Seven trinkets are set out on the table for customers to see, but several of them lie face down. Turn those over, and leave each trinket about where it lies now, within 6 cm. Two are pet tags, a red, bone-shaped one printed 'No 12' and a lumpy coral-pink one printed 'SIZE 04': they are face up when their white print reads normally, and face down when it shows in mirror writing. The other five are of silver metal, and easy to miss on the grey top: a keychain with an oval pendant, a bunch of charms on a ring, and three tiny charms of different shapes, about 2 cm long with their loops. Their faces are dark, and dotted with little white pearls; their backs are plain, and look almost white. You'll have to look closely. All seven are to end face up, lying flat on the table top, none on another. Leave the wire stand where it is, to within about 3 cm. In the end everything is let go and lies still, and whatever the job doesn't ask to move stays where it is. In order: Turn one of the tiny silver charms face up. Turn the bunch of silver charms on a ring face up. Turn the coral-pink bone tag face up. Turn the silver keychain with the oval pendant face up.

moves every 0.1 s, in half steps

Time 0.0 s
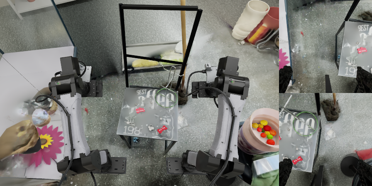C560 R569665346494590543600506502094 L442663352501591542600499499094

R494510510508500497500
R485520521515500495500
R469538521522498496488
R459540520530498496488
R469524518530500496494
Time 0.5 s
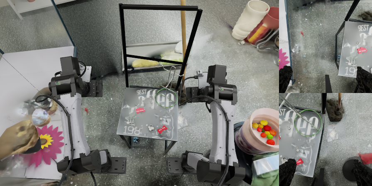C560 R562676346492589545600506506083 L442663352501591542600499499094

R469522521530500496491
R466528524531500498491
R460540519527498499495
R460542516527498499490
R459536520530498502490
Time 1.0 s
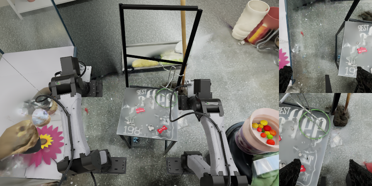C560 R554689346489585552599505513068 L442663352501591542600499499094

R459538520530498502495
R456536520531498503491
R453534523531498503491
R455532525533498505495
R454530526534498506491
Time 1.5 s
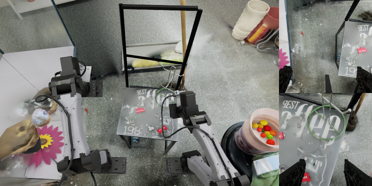C560 R543704344484580558598505521055 L442663352501591542600499499094

R452528528537498509492
R451522529537498509500
R451520529539496510492
R450520528538494511492
R451520526538494511495
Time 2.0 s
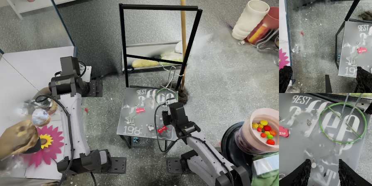C560 R533718344477572565595504530042 L442663352501591542600499499094

R464504527531498511500
R476498522525500508500
R486494517519502506500
R489506506513500503500
R493512502507500501500
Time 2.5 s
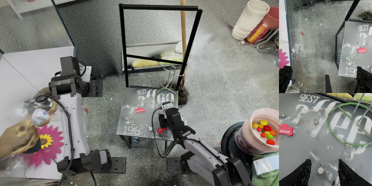C560 R529723344473568568594504534041 L442663352501591542600499499094

R495510503507500501500
R495504503507500501500
R495504503507500501500
R495502503507500501500
R495504503
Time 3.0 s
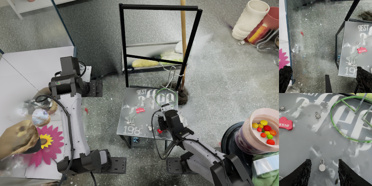C560 R529727342472569567593504535041 L442663352501591542600499499094

R496504502504500501500
R496500505506502502500
R496494507507502501500
R496492507507502501500
R499490507507502501500
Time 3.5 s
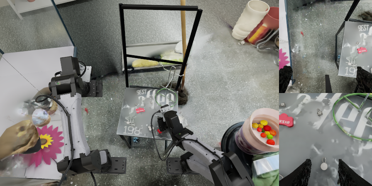C560 R528729342472569566593503536041 L442663352501591542600499499094

R501490508506504502500
R501490508506504502500
R501492508506502502500
R500494506
hold
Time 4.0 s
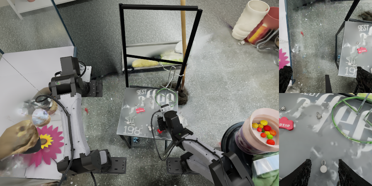C560 R528728343472568568593503536041 L442663352501591542600499499094

hold
hold
hold
hold
R496502502504496501494
R490504502506490502494
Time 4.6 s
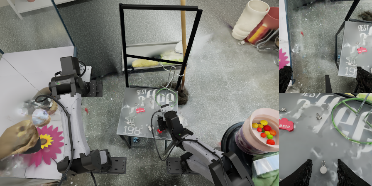C560 R528728343471567569593503536038 L442663352501591542600499499094

R492514501506488502495
R490520499504488501500
R490516502503490503500
R490512502502492501500
R492506503502494501500
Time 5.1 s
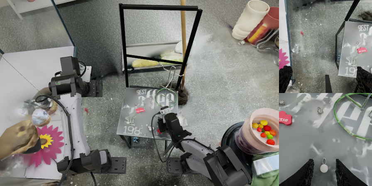C560 R528732342470566569593503538034 L442663352501591542600499499094

R493508499500494500500
R494510498500494500500
R494510498500494500500
R495512496498494499500
R495514496497494500500
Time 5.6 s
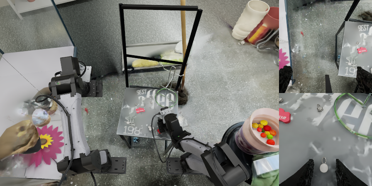C560 R528734342470566568593503538034 L442663352501591542600499499094

R495512496497494500500
R494510498497494500500
R494504498500494500500
R493502499500494500500
R494502498500494500500
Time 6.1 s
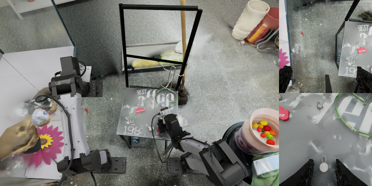C560 R528735342470567568593503538034 L442663352501591542600499499094

R494502498498494499500
R494502498497494500500
R497502497
hold
hold
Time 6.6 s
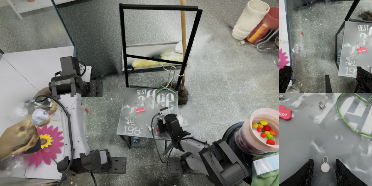C560 R528735342468567567592503540034 L442663352501591542600499499094

R500504500
R500508500
R500506500498502499495
R501506498498502499495
R503504497
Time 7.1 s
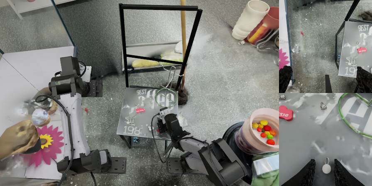C560 R527735342467566567591504541030 L442663352501591542600499499094

R503504497
R504504495
R503504497
R505504497498502499479
R505504497498502499479
R505504497498502499490
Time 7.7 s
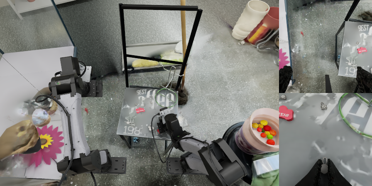C560 R527735342467566567591504541012 L442663352501591542600499499094

R505504497
R505504497
R505504497
R503504497
R504504498
R505504497
R505504497
R503504497
R503504497
R503504497
R504504498
R504504498
R503504497
R503504497
R503504497
R503504500
R501504498
R501504498
R501504498
hold
R501504498
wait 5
R509504487490504494495
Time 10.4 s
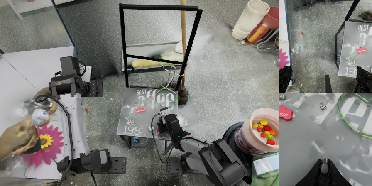C560 R527735342468566567591504540012 L442663352501591542600499499094

R518504476482508490507
R525492471478516489500
R522480469475520489500
R514470465474528491500
R509460465474534493500
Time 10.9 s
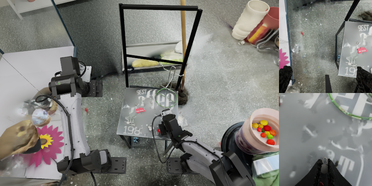C560 R532735335482578560596500529012 L442663352501591542600499499094

R501452469476538498500
R497446473477542502500
R492448475478544504500
R488456474476544506500
R489464472474544506500
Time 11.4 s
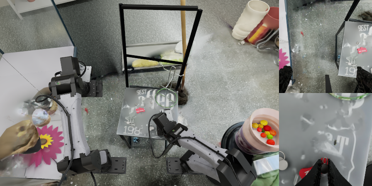C560 R532729328498588548600498507012 L442663352501591542600499499094

R487466473472544508500
R486468477472544511500
R481470476473542513500
R478474476470540516500
R475476473467540519500
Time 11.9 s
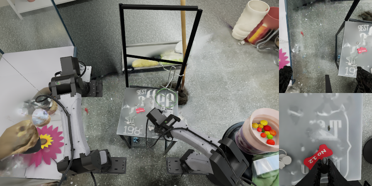C560 R532726324509595531598497482012 L442663352501591542600499499094

R474476475466540524500
R474478478466542524500
R476478482467542527500
R475480483467542527500
R473480485467540529500
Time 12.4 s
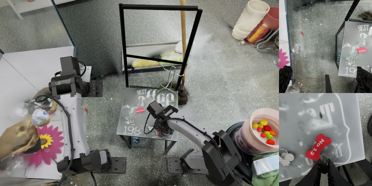C560 R531725321506599510590499457012 L442663352501591542600499499094

R471480488468540531500
R471478491468540534500
R470478495470540535500
R470478498471540536500
R469478502473540537500
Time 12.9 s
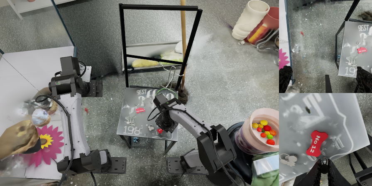C560 R530725320494600493576500435012 L442663352501591542600499499094

R469476505473540540500
R468476509475538542500
R468476515476538543500
R469474518479538543500
R468474522482540545500
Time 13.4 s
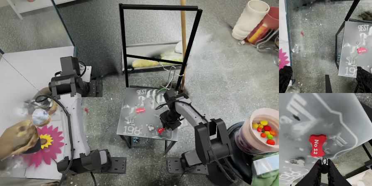C560 R531726322475595482556500417012 L442663352501591542600499499094

R467474527484540547500
R468476534487540549500
R469476539489540549500
R471478546494540550500
R471480552495540551500
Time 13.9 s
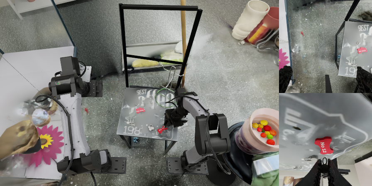C560 R531726327452586483533499406012 L442663352501591542600499499094

R474482554498542551500
R476484556500542552500
R477484560502542552500
R479484567504542554500
R482484569507542553500
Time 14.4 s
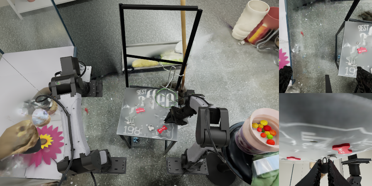C560 R531728335432573495507500400012 L442663352501591542600499499094

R484484568509538550500
R484480558512530542500
R485480554511524536500
R487480549511520533500
R489484543509518532500
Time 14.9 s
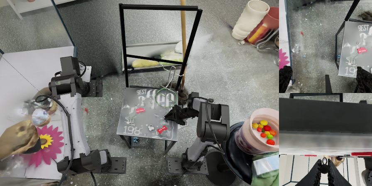C560 R532730342423563508490501400012 L442663352501591542600499499094

R490482536508516528500
R488482529508512525500
R489482525507510522500
R489486519504508520500
R491490516503506518500
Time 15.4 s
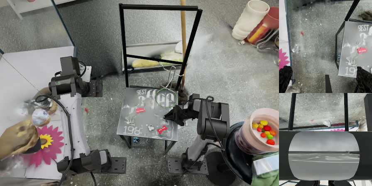C560 R532731343420558512485500401012 L442663352501591542600499499094

R493490515503506515500
R494490516505504512500
R495490515505504510500
R495490515505502510500
R495490515505502510500
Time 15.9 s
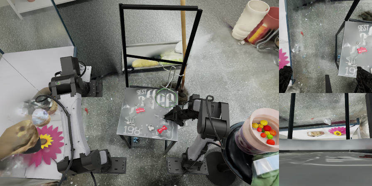C560 R531731343418556513484499401012 L442663352501591542600499499094

R495490515505502510500
R497490513505502507500
R497490513506502505500
R498490511505502504500
R498490509
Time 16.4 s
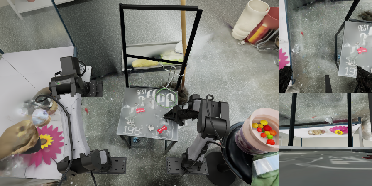C560 R531731345418555514483500401012 L442663352501591542600499499094

R499490504
R497490503
R497490503
R499492502
R499494502
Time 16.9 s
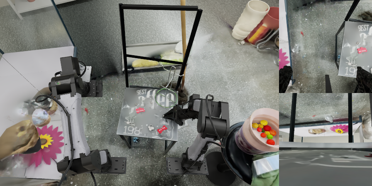C560 R531731345417553515483500402012 L442663352501591542600499499094

R499494502
R500496503
R502496501
hold
hold
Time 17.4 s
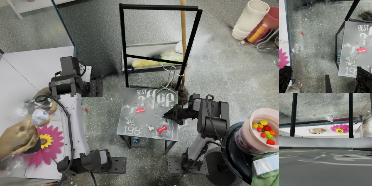C560 R531730345417553515482501402012 L442663352501591542600499499094

hold
hold
R500498497500498500509
hold
hold
hold
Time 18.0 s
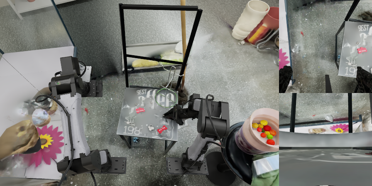C560 R531730345417553515482499402012 L442663352501591542600499499094

R500500500501500498514
hold
R502500501501500498494
R503500500501500498494
R503500500501500498494
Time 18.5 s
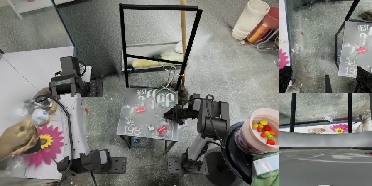C560 R531730345417553515482500402016 L442663352501591542600499499094

hold
R501500498501500498509
R501502498500500500512
R501502498500500500507
hold
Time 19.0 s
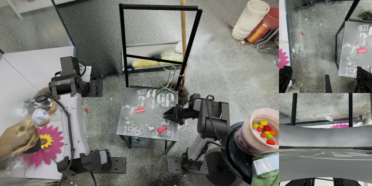C560 R531730345417553515482500402025 L442663352501591542600499499094

hold
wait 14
R500488484491496492500
R499472470485490484500
R494450461485486471500
R492428464493480462500
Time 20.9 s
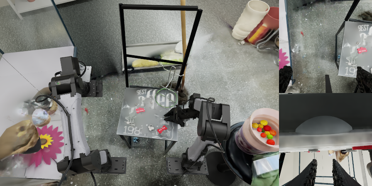C560 R531727341420559509486496401025 L442663352501591542600499499094

R476432448498478456507
R469450431497480455507
R477474438493488462500
R480492435493488459505
R481502433494486455505
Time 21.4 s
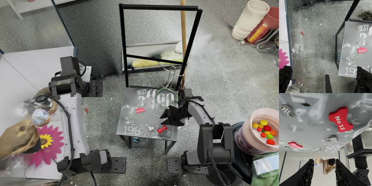C560 R524718330435576499502501400035 L442663352501591542600499499094

R481500436499480452506
R489496451505478451500
R504498471508478451505
R508496488511478451500
R509488508518476452500
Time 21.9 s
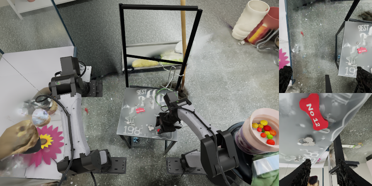C560 R519719320458590489524500403042 L442663352501591542600499499094

R508486515521476452500
R511490520521476452500
R514494523522476453500
R516494527525476453507
R514492530526474454506
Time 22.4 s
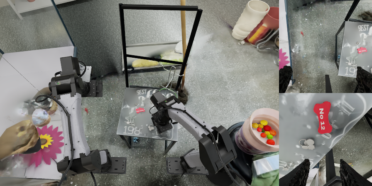C560 R519719320483598493543501410046 L442663352501591542600499499094

R511490533531474455505
R510488535532474457500
R507488535534472458500
R506486536535472459500
R501486538540472460505
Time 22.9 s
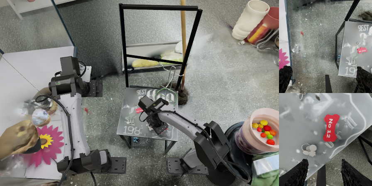C560 R519721322506600505560501420051 L442663352501591542600499499094

R499484538541472462505
R495484543544470464505
R491484545547472467500
R485484548550470469500
R481486547552470471500
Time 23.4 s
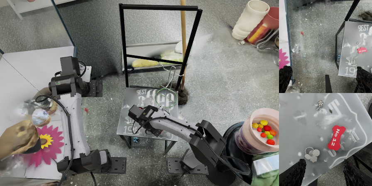C560 R518721324522594526575501434056 L442663352501591542600499499094

R482490545553470472500
R482492542553470472500
R479490543555470476506
R473490543556470477506
R471490543558470482505
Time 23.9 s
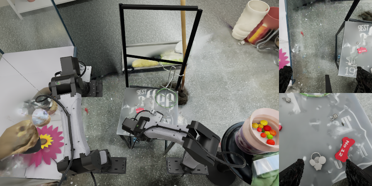C560 R516723326528582551587501450062 L442663352501591542600499499094

R468492541560470486500
R466494537560470488500
R466496534559470490500
R467490532549478495500
R475486526538484499500
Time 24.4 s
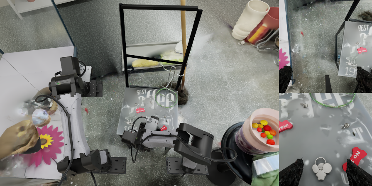C560 R514728329525566571594501467063 L442663352501591542600499499094

R478484523531490501500
R484488515525490498500
R488492511524492497500
R491494508522492496500
R491494508521492497500
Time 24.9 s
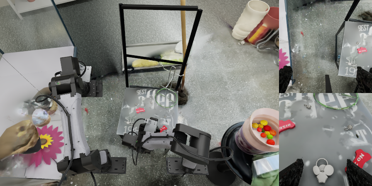C560 R514730329523562575596500470063 L442663352501591542600499499094

R489488509520494499500
R487484512520494501500
R485480514520496501500
R487480512518496500500
R487480512518496500500
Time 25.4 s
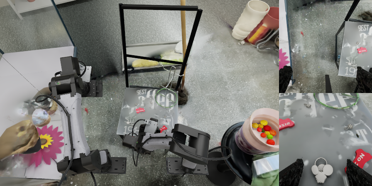C560 R515730329523561576596500471063 L442663352501591542600499499094

R487480512517496502500
R488482511516496500500
R492486509513498500500
R498490506508498499500
R499494504
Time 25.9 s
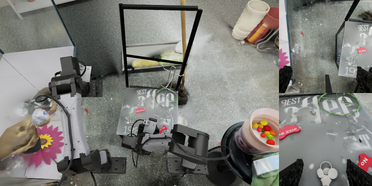C560 R513728330521555581596502473063 L442663352501591542600499499094

hold
hold
hold
hold
R507508492500508503493
R510514488502514504493
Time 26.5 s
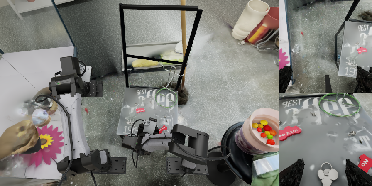C560 R513728330521554581596502473059 L442663352501591542600499499094

R509522487503514503491
R505522491502512501495
R498516496503510503500
R494508498502508504500
R494508498
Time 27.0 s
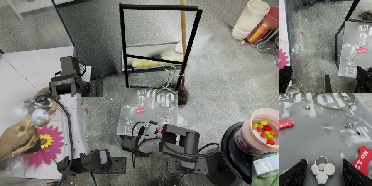C560 R514733329526554580595502468053 L442663352501591542600499499094

R494506498502504501500
R493508499
R493506499
R493506502
R492506501500502503500
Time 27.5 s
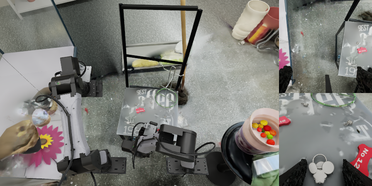C560 R515735329527553580595500468053 L442663352501591542600499499094

R492506501
R493506499
R493506499
R493506499
R493506499
R493506499
R493506499
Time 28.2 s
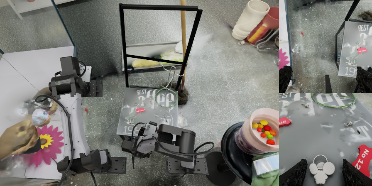C560 R515735329527552581595500468053 L442663352501591542600499499094

R493506499
R494506498
R497504497
R497504497
R500504497
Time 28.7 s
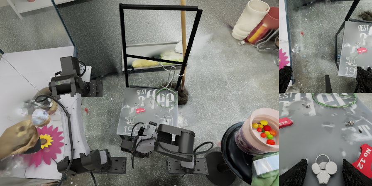C560 R514735329527552581595501467053 L442663352501591542600499499094

R500504497496500502477
R500504497497500500477
R505504497497500497488
R508504497497500497495
R508504497497500497495
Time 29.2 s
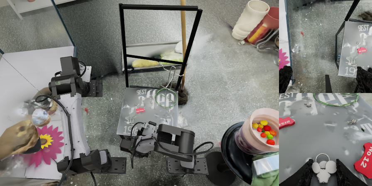C560 R513735329526553581594503467034 L442663352501591542600499499094

R508504497497500497495
R508502497497500497505
R508502497
R508502497
R508502497
R508502497
R508502497
R507502498
R507502498
R505490497494494495500
R503478497491488492500
R497470497485480495500
R489464501484472497500
R481460507485464503500
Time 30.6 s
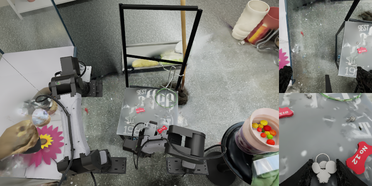C560 R514734326520563575597497476034 L442663352501591542600499499094

R474458512486460507500
R473464513485456508500
R470468514485452508500
R471470512483450507500
R470470511483448507500
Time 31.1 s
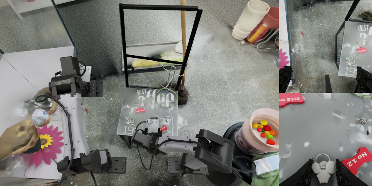C560 R515732323500578563600497503034 L442663352501591542600499499094

R470470511482448506500
R472472511483448504500
R474472512485448503500
R478474510483448501500
R482472508483448498500
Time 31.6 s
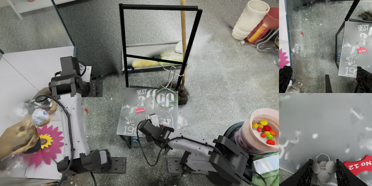C560 R515732321485589543595501531034 L442663352501591542600499499094

R481468510484450497500
R474460515486448498500
R472456521489450498500
R479462521490450494500
R484470518488450490500
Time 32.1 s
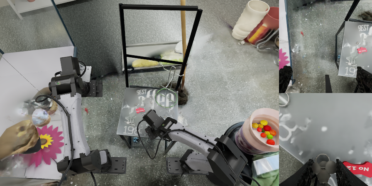C560 R515730320480596521583505556034 L442663352501591542600499499094

R489472519489450488500
R490474521489452485500
R492474522490452484500
R493476523492452482500
R496476523493452481500
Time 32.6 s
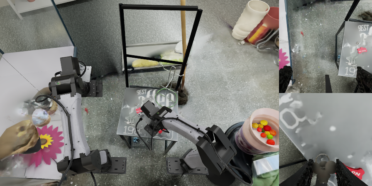C560 R515728320487599502564507576034 L442663352501591542600499499094

R499478523493452481500
R500480524493452478500
R503482524494452476500
R506482524497452473500
R506484524499452470500
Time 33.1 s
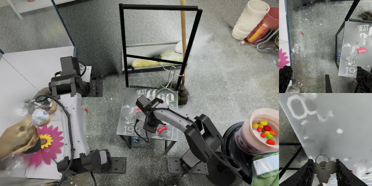C560 R515727321500599489542510590034 L442663352501591542600499499094

R508484525501450469500
R509486526505450467500
R509486526506448466500
R511486528507448464500
R509486529510448464500
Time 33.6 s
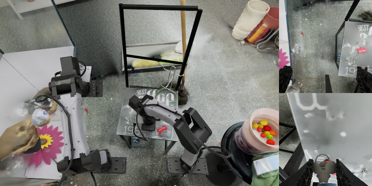C560 R516727323519597487515510598034 L442663352501591542600499499094

R511486530511448462500
R511486530513448464500
R508486533514448462500
R507486535517448462500
R504486535519448463500
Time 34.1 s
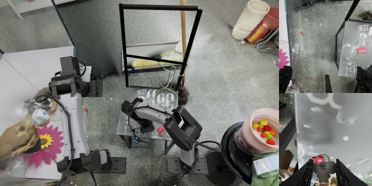C560 R516727324538592497487508599034 L442663352501591542600499499094

R504484535521448463500
R503484537523448464500
R501484538526448464500
R501486538527448465500
R500490537530448465500
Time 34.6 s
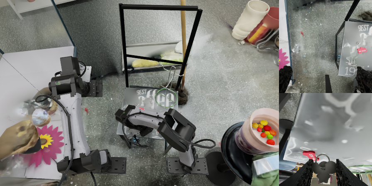C560 R516727326551584517459506591034 L442663352501591542600499499094

R500494537532448466500
R496498539535448469500
R490498539536450473500
R487500536535454478508
R486502535533458481500
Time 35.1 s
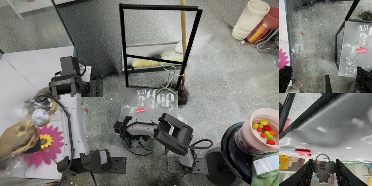C560 R517729327555574538438506578034 L442663352501591542600499499094

R486496535527470487500
R487496531525478490500
R486496528522482493500
R490500523521484491500
R493496520518486492500
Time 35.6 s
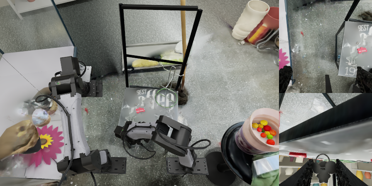C560 R517731328554569548430506571034 L442663352501591542600499499094

R493496520517490493500
R491496519515492495509
R491496519514494496500
R491496516514494496514
R491496516513494498500
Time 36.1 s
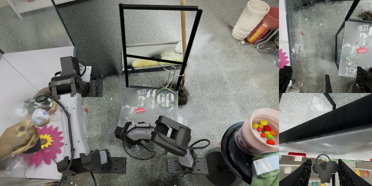C560 R517731328554568550429506570044 L442663352501591542600499499094

R491494516513494498494
R491490516513494498493
R493488515511496496493
R494490510508496497500
R493492508506498500510
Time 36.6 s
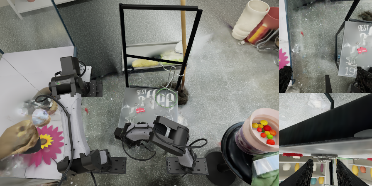C560 R517731330554564554427505568038 L442663352501591542600499499094

R493492505503500503513
R495494503502500501507
R493496502
R494496500
hold
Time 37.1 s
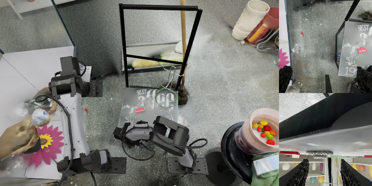C560 R516730331554564555427503568047 L442663352501591542600499499094

hold
R503500497
R503500497
R503500497
R504500498
R504500498
R504500498
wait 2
R505484497492506501500
R508470494483510501500
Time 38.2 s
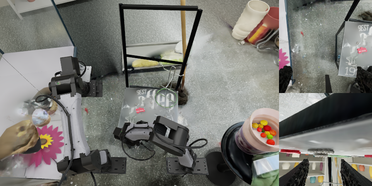C560 R516729330554563555427504568047 L442663352501591542600499499094

R497456503477518512500
R491446511473522519500
R479448524471528528500
R471456530468528531500
R465474538468528534507
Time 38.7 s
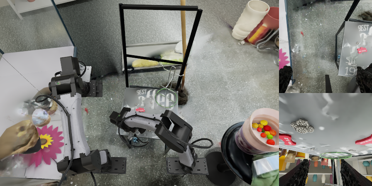C560 R511721335553575539437503578047 L442663352501591542600499499094

R463490540468526531507
R460512540467526529507
R458524540467524529500
R456526539468524534505
R457524537473524535500
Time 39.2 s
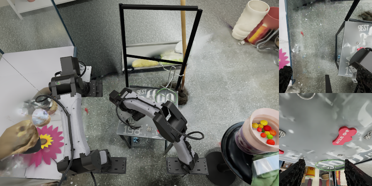C560 R503721347540590517455503589059 L442663352501591542600499499094

R465520525480518530500
R469524518482514527500
R471524515485512524500
R470524519488512524500
R473522522490512523500
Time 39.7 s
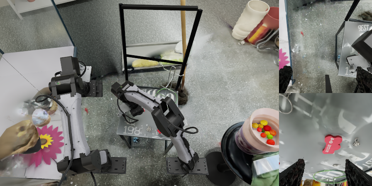C560 R499724351531595507463506593060 L442663352501591542600499499094

R476520519493512520500
R479520519496512520500
R480522520497512519500
R483524523497512519500
R482526524498510517500
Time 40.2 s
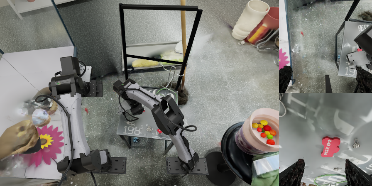C560 R499726352527596502468507594060 L442663352501591542600499499094

R482522521500508516500
R479518519501506514500
R478514516503504515500
R478512516503504515500
R478512516501504514500
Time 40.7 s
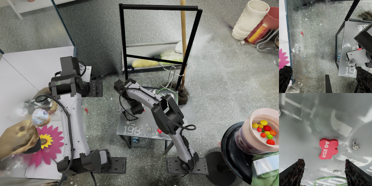C560 R499727353526596501469507595060 L442663352501591542600499499094

R483512514501504514500
R487510512501502511500
R489508509502502507500
R495508503
R498506499
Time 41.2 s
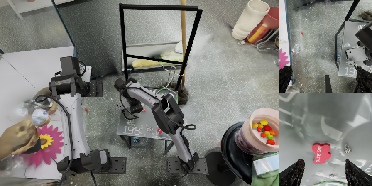C560 R497728355520598502470504595060 L442663352501591542600499499094

R501504496
R504504495
R504502495
R504502495
hold
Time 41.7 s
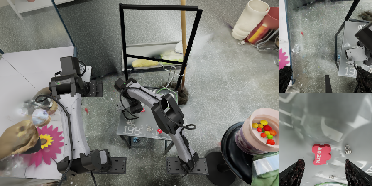C560 R497728355520598502470504595060 L442663352501591542600499499094

hold
hold
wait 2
R513498498503504484500
R525496495509506468500
R530496496512508452500
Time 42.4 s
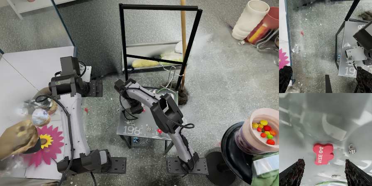C560 R499730354527596502474506596060 L442663352501591542600499499094

R525490495516506445500
R514494499519504445500
R517498499519504448500
R518494500515502458500
R517490502509500471500
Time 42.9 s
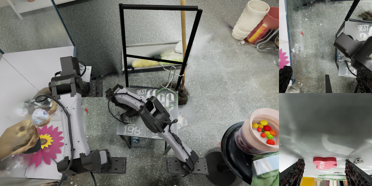C560 R498734353551586508477504597060 L442663352501591542600499499094

R513486503507498482500
R510490504505498488500
R506494502502496491500
R504496501502496491500
R503500503501496493500
R504502501499496492500
R504506501499496492500
R504506501499496492500
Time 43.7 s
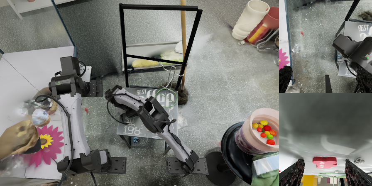C560 R499734354553584509478503597060 L442663352501591542600499499094

R504506501499496492500
R504506501499496492500
R504506501499496492500
R504506501499496492500
R504506501498496493500
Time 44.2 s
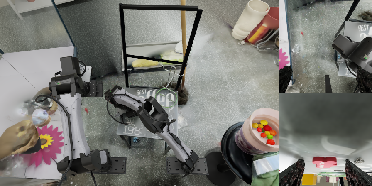C560 R499733354554583510477503597060 L442663352501591542600499499094

R504506501500498494500
R504506501
R503506500500500497466
R504506501500500497466
R504506495497500497482
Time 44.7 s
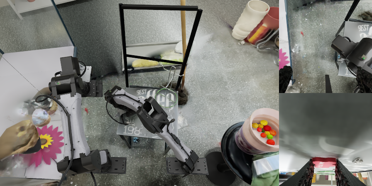C560 R499733354555582512476502597032 L442663352501591542600499499094

R504506495496500499494
R504506495496500499494
R504506495496500499494
R502506494496500499504
R502506494
R502506494
R502506494
R502506494
R501506496
R502506494
R502506494
R502492491494500500506
R505478488493502502500
R500466484492504509500
R493454481491506516500
R487444473488510529500
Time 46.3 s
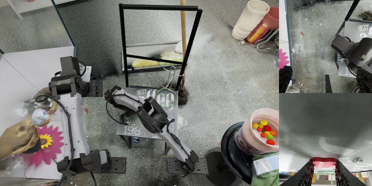C560 R499733354555583511477503597032 L442663352501591542600499499094

R481432467485514545500
R481428467487516558500
R478428476493518563500
R475434483498516567500
R468440488501516569500
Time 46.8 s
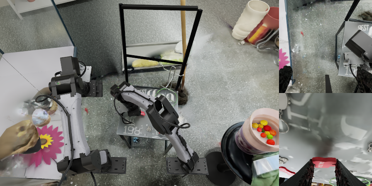C560 R499728347533594496488509599032 L442663352501591542600499499094

R467446490502516571500
R464446496505516573500
R462446501508514573500
R461444506510516574500
R460442510513516574500
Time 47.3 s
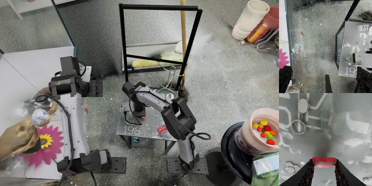C560 R500727342504599490498510600032 L442663352501591542600499499094

R460440513514516576500
R460438519518516577500
R459436523520518578500
R459434526523518578500
R458432530523516578500
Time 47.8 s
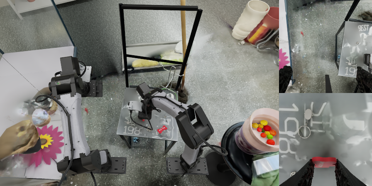C560 R500727340468594493510510599032 L442663352501591542600499499094

R459428536527516579500
R460426540530516579500
R462422541534516577500
R464416545537514577500
R467416548540514576500
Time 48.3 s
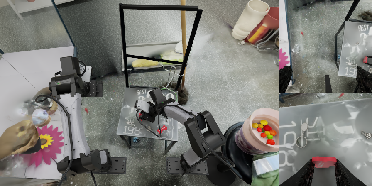C560 R499728341438578506522510597032 L442663352501591542600499499094

R472416550541514575500
R474412552545512573500
R478408553551512570500
R484410549552512569500
R487412549553512570500
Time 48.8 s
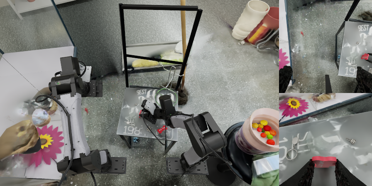C560 R498727346419553524533508594032 L442663352501591542600499499094

R491428545549510563507
R496442536544510554500
R499442526538506538500
R501454514527504524500
R504464511519504514500
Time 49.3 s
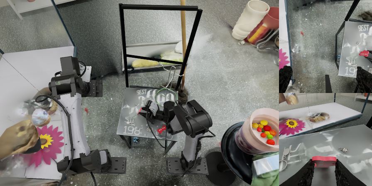C560 R497727350411531533536505593032 L442663352501591542600499499094

R502472510518504510500
R503478508516504509500
R506484505512504508500
R506488505509502505500
R507492501506502502500
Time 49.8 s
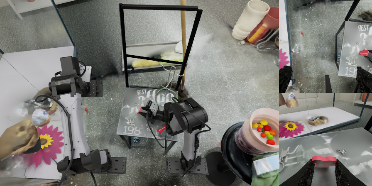C560 R497727351410527534536504593032 L442663352501591542600499499094

R510498498501502498500
R508500497
R508500497500502497509
R510500498
R510500498498504499514
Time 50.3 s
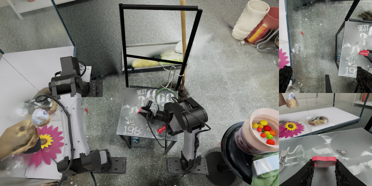C560 R497728351410527534536504593035 L442663352501591542600499499094

R510498498
R508492499503502500508
R502478507511502502500
R499472510515500505500
R496472507515500505500
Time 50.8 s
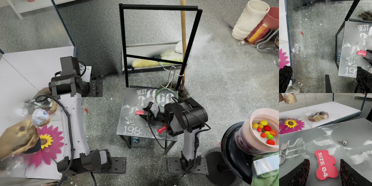C560 R498731349411531534538508592045 L442663352501591542600499499094

R496472507515498505500
R498474506513498503500
R498478506510498504500
R499484504507500501500
R499492502
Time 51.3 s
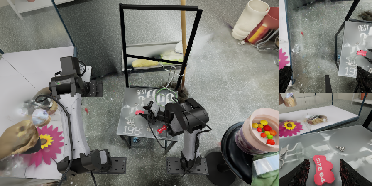C560 R498728350411528535538504592045 L442663352501591542600499499094

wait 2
R500504497
R500504497
R500504497
hold
R500504497
hold
R500510487487498491500
R504516477475496483500
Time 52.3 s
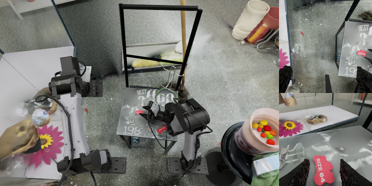C560 R498727350411529535538504593045 L442663352501591542600499499094

R495492466476496476500
R487478460477494472500
R465488446482492472506
R455510442485492471506
R466534457484496476500
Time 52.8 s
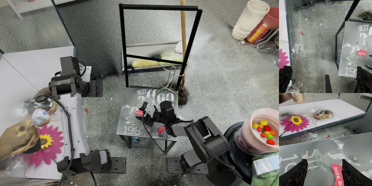C560 R493719342413539529532502595051 L442663352501591542600499499094

R478544468486498477500
R483536477490498481500
R477528478495496485500
R477522480496494486500
R481518486498496490500
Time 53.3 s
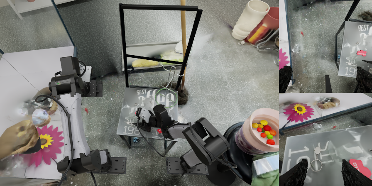C560 R490725335417550524530504595051 L442663352501591542600499499094

R485514493497498492500
R485512495498496493500
R484514497497496492500
R481514494497494492500
R478516495495492493500
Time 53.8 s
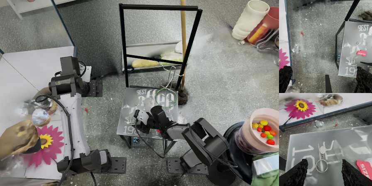C560 R488727332418553521527503596051 L442663352501591542600499499094

R483518496495492493500
R487516497495496493500
R489512498495496496500
R489508501
R489508504
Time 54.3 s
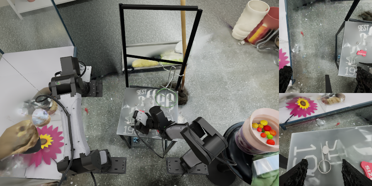C560 R487728331419555520525503597051 L442663352501591542600499499094

R489508504
R489506504
R492504501
R496504499
R500504497
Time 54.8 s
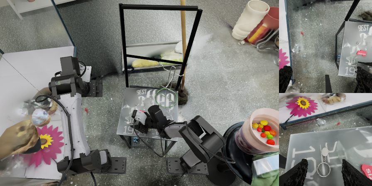C560 R486729332419556519525504597051 L442663352501591542600499499094

R500504497
hold
hold
hold
R491486508508504512500
R483474517514508523500
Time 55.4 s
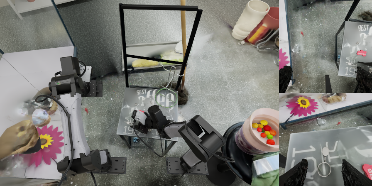C560 R486729332419556518525504597051 L442663352501591542600499499094

R487488512515510526500
R498504506509510523500
R503506503506510518500
R502498504505508512500
R502490504505508510500
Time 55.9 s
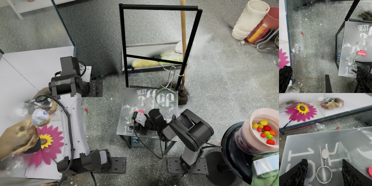C560 R484732332415548522526503596051 L442663352501591542600499499094

R506498500503506505500
R508508497499506502500
R511512496499506502500
R511510496
R511512496499506502500
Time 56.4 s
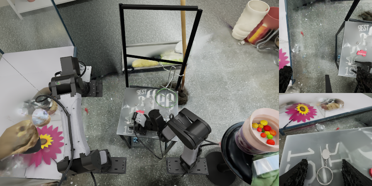C560 R484733332415547522526503597051 L442663352501591542600499499094

R511512496497506500500
R510508498499506502500
R510504498499506502500
R510502498500506503500
R510500498500506503500
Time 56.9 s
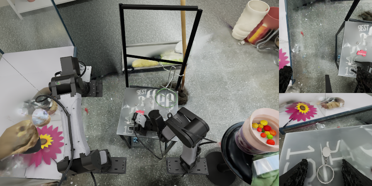C560 R484735332415548521526503596051 L442663352501591542600499499094

R510500498499506502500
R510500498499506502500
R507498501
R504498501
hold
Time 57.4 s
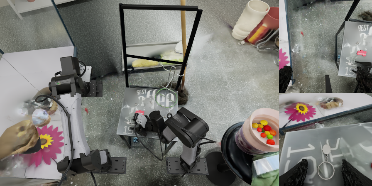C560 R485735332415547523528504596051 L442663352501591542600499499094

R502500501
R500504500
hold
hold
hold
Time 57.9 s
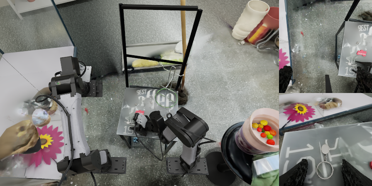C560 R485735332415547524529503596051 L442663352501591542600499499094

hold
hold
R500504497500498500467
R501502498500498500467
R501504498498498499483
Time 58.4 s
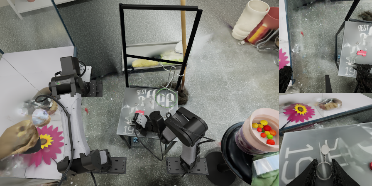C560 R485735332415547524529503596023 L442663352501591542600499499094

R501504498
R501504498
R501504498
R501504498498500499506
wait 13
R508504491492498493500
R513504482486496485500
R515494476483488480500
R518488470481482476500
R515478471484474473500
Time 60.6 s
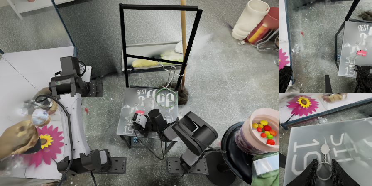C560 R487734329419556516525508597023 L442663352501591542600499499094

R512468474488466471500
R510460482492462469500
R510458485495458469500
R510462485498456469500
R513466485499454467500
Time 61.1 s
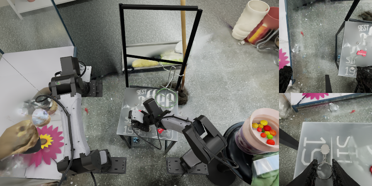C560 R488729328430571499508509599023 L442663352501591542600499499094

R512470486500456466500
R515478489502456464500
R518488489504458461500
R518490492506458460500
R515488492508456460500
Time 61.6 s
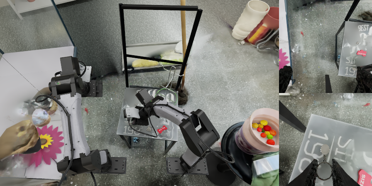C560 R489724330450585484482508598023 L442663352501591542600499499094

R515488495511456459500
R517488496513458461500
R518488497514458459500
R516490500516458461500
R514490502518458460500
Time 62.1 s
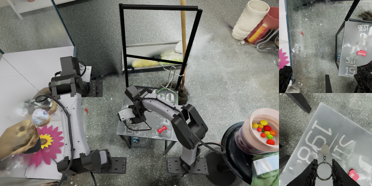C560 R489722331476595482459507591023 L442663352501591542600499499094

R516490503520458462500
R517490504523460461500
R516488506526460464500
R515488510527460465500
R511488512529460467500
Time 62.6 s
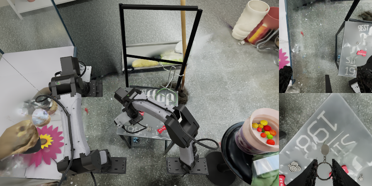C560 R489721331497600491440505580023 L442663352501591542600499499094

R510490516530460468500
R508490515533460468500
R507488517535460469500
R504488520538462472500
R503486521539462473500
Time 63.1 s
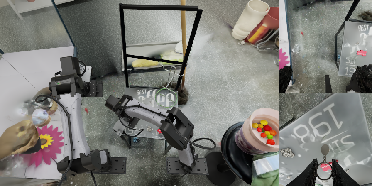C560 R489720332515598512421504561023 L442663352501591542600499499094

R502488523541462477500
R500492524542462478500
R498494524545462481500
R492486528547460485500
R486480528550460491500
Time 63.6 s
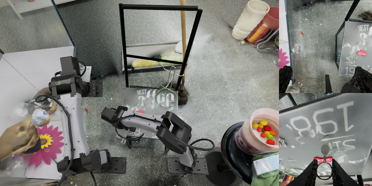C560 R489724333524590536409508540023 L442663352501591542600499499094

R484472528552460495500
R480464530554460502500
R474460530556460506500
R472462529556462509500
R471464528556462509500
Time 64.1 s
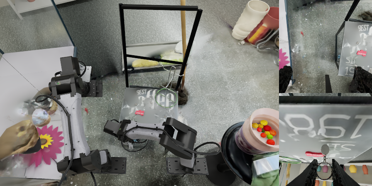C560 R489726333516578561402507516023 L442663352501591542600499499094

R473468525551468512500
R476472522545472512500
R473466522535482514500
R480472520526490512500
R483478517519496511500
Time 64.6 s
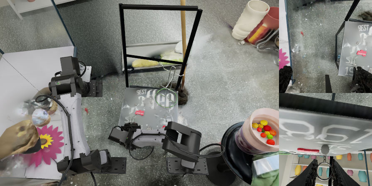C560 R488727334505567574400505502023 L442663352501591542600499499094

R491482513516498509500
R495488509513498506500
R498490506512498505500
R502490504509500505508
R506492502506500502500
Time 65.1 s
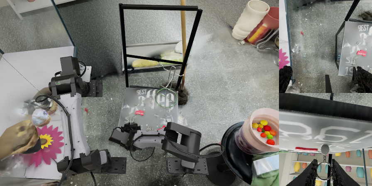C560 R487727335503565576400505500023 L442663352501591542600499499094

R506492502503502503509
R506492502
R506492502503502503514
R503492503
R503490503505502504514
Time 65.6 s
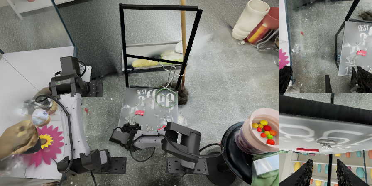C560 R488727334504565576400505500038 L442663352501591542600499499094

R499488504503502505506
R499488504505500504500
R497486503505500504500
R496486505505500504500
R495488503503502505500
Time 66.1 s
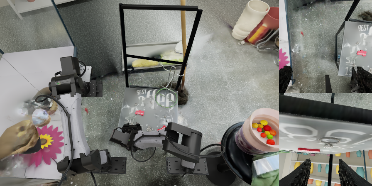C560 R488727334503564576400505500042 L442663352501591542600499499094

R496490505
R496494505
R497494503
R497494503
R497496503
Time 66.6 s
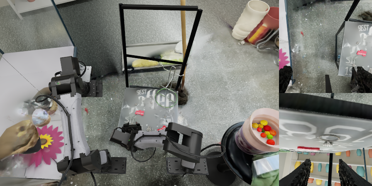C560 R488726335503564577400504501042 L442663352501591542600499499094

R497498503
R496498502
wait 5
R515486495492508493500
R536474489485516487500
R546454490476528488500
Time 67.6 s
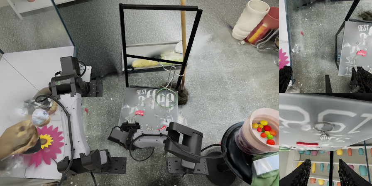C560 R487722335505565576400503505042 L442663352501591542600499499094

R554444489471534488500
R562448495465540491506
R568456495461542493506
R573470495458544493507
R572478493457544495505
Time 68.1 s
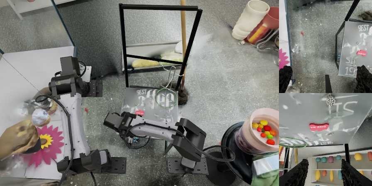C560 R493708340519575564405499530050 L442663352501591542600499499094

R569488491457544497507
R563498488456544499505
R555508482455544500506
R547514480455544500500
R541520474453544502506
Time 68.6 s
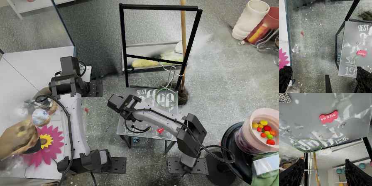C560 R500701344526585545417496556060 L442663352501591542600499499094

R535520472454544505500
R527522468455544509505
R522522466455544512500
R516524463457544513505
R510524464456544515500
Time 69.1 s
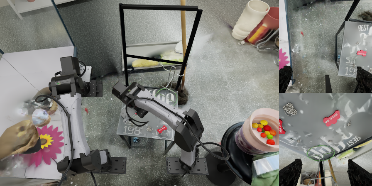C560 R503699344524594525436496577068 L442663352501591542600499499094

R509522465459544517506
R509518465460544519500
R510512467460544521506
R508506470462544523500
R508498475465544525506
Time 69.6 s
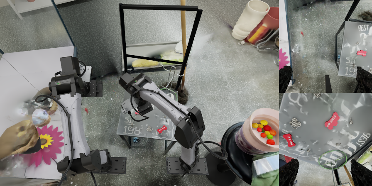C560 R505698344513599509460497592077 L442663352501591542600499499094

R508494475467544527500
R510486477468542528506
R510478479471542530500
R510468482476542534506
R512458484480544536500
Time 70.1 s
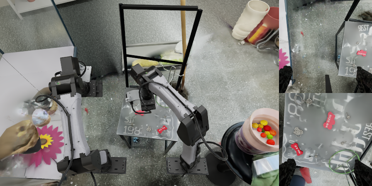C560 R509695347498600500488500599086 L442663352501591542600499499094

R512452486483542538506
R512450489486542538505
R510458488488534532505
R508466488489526528500
R497480485490514521500
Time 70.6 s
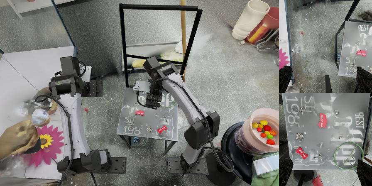C560 R514687348483599503512499599093 L442663352501591542600499499094

R490490484488506516500
R486496483488502514500
R486498483490500512500
R486498483490500512500
R487498484491498511500
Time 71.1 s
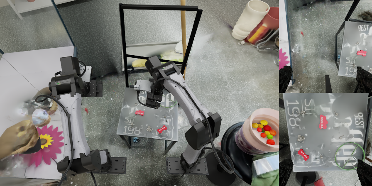C560 R513687348480598502514501599093 L442663352501591542600499499094

R490498484492498509500
R493500486492498506500
R496500489495500503500
R501500490
R502502494
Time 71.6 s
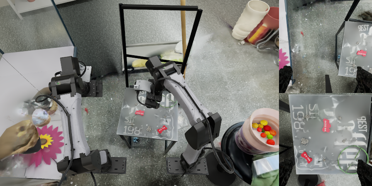C560 R512686347476597499514504599093 L442663352501591542600499499094

R504502495
R503502497
R503502497
hold
R501504498
R501504498
R503504500
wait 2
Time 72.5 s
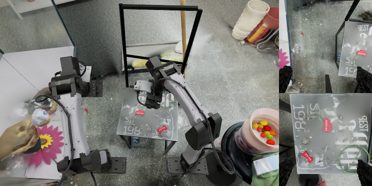C560 R512686346476597498514505599093 L442663352501591542600499499094

hold
hold
hold
hold
hold
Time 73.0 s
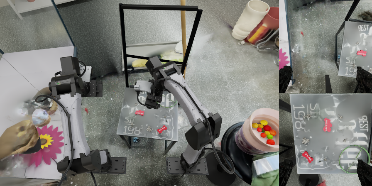C560 R512686346476597498514505599093 L442663352501591542600499499094

hold
hold
hold
hold
hold
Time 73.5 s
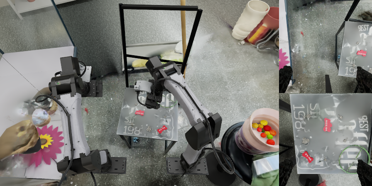C560 R512686346476597498514505599093 L442663352501591542600499499094

done
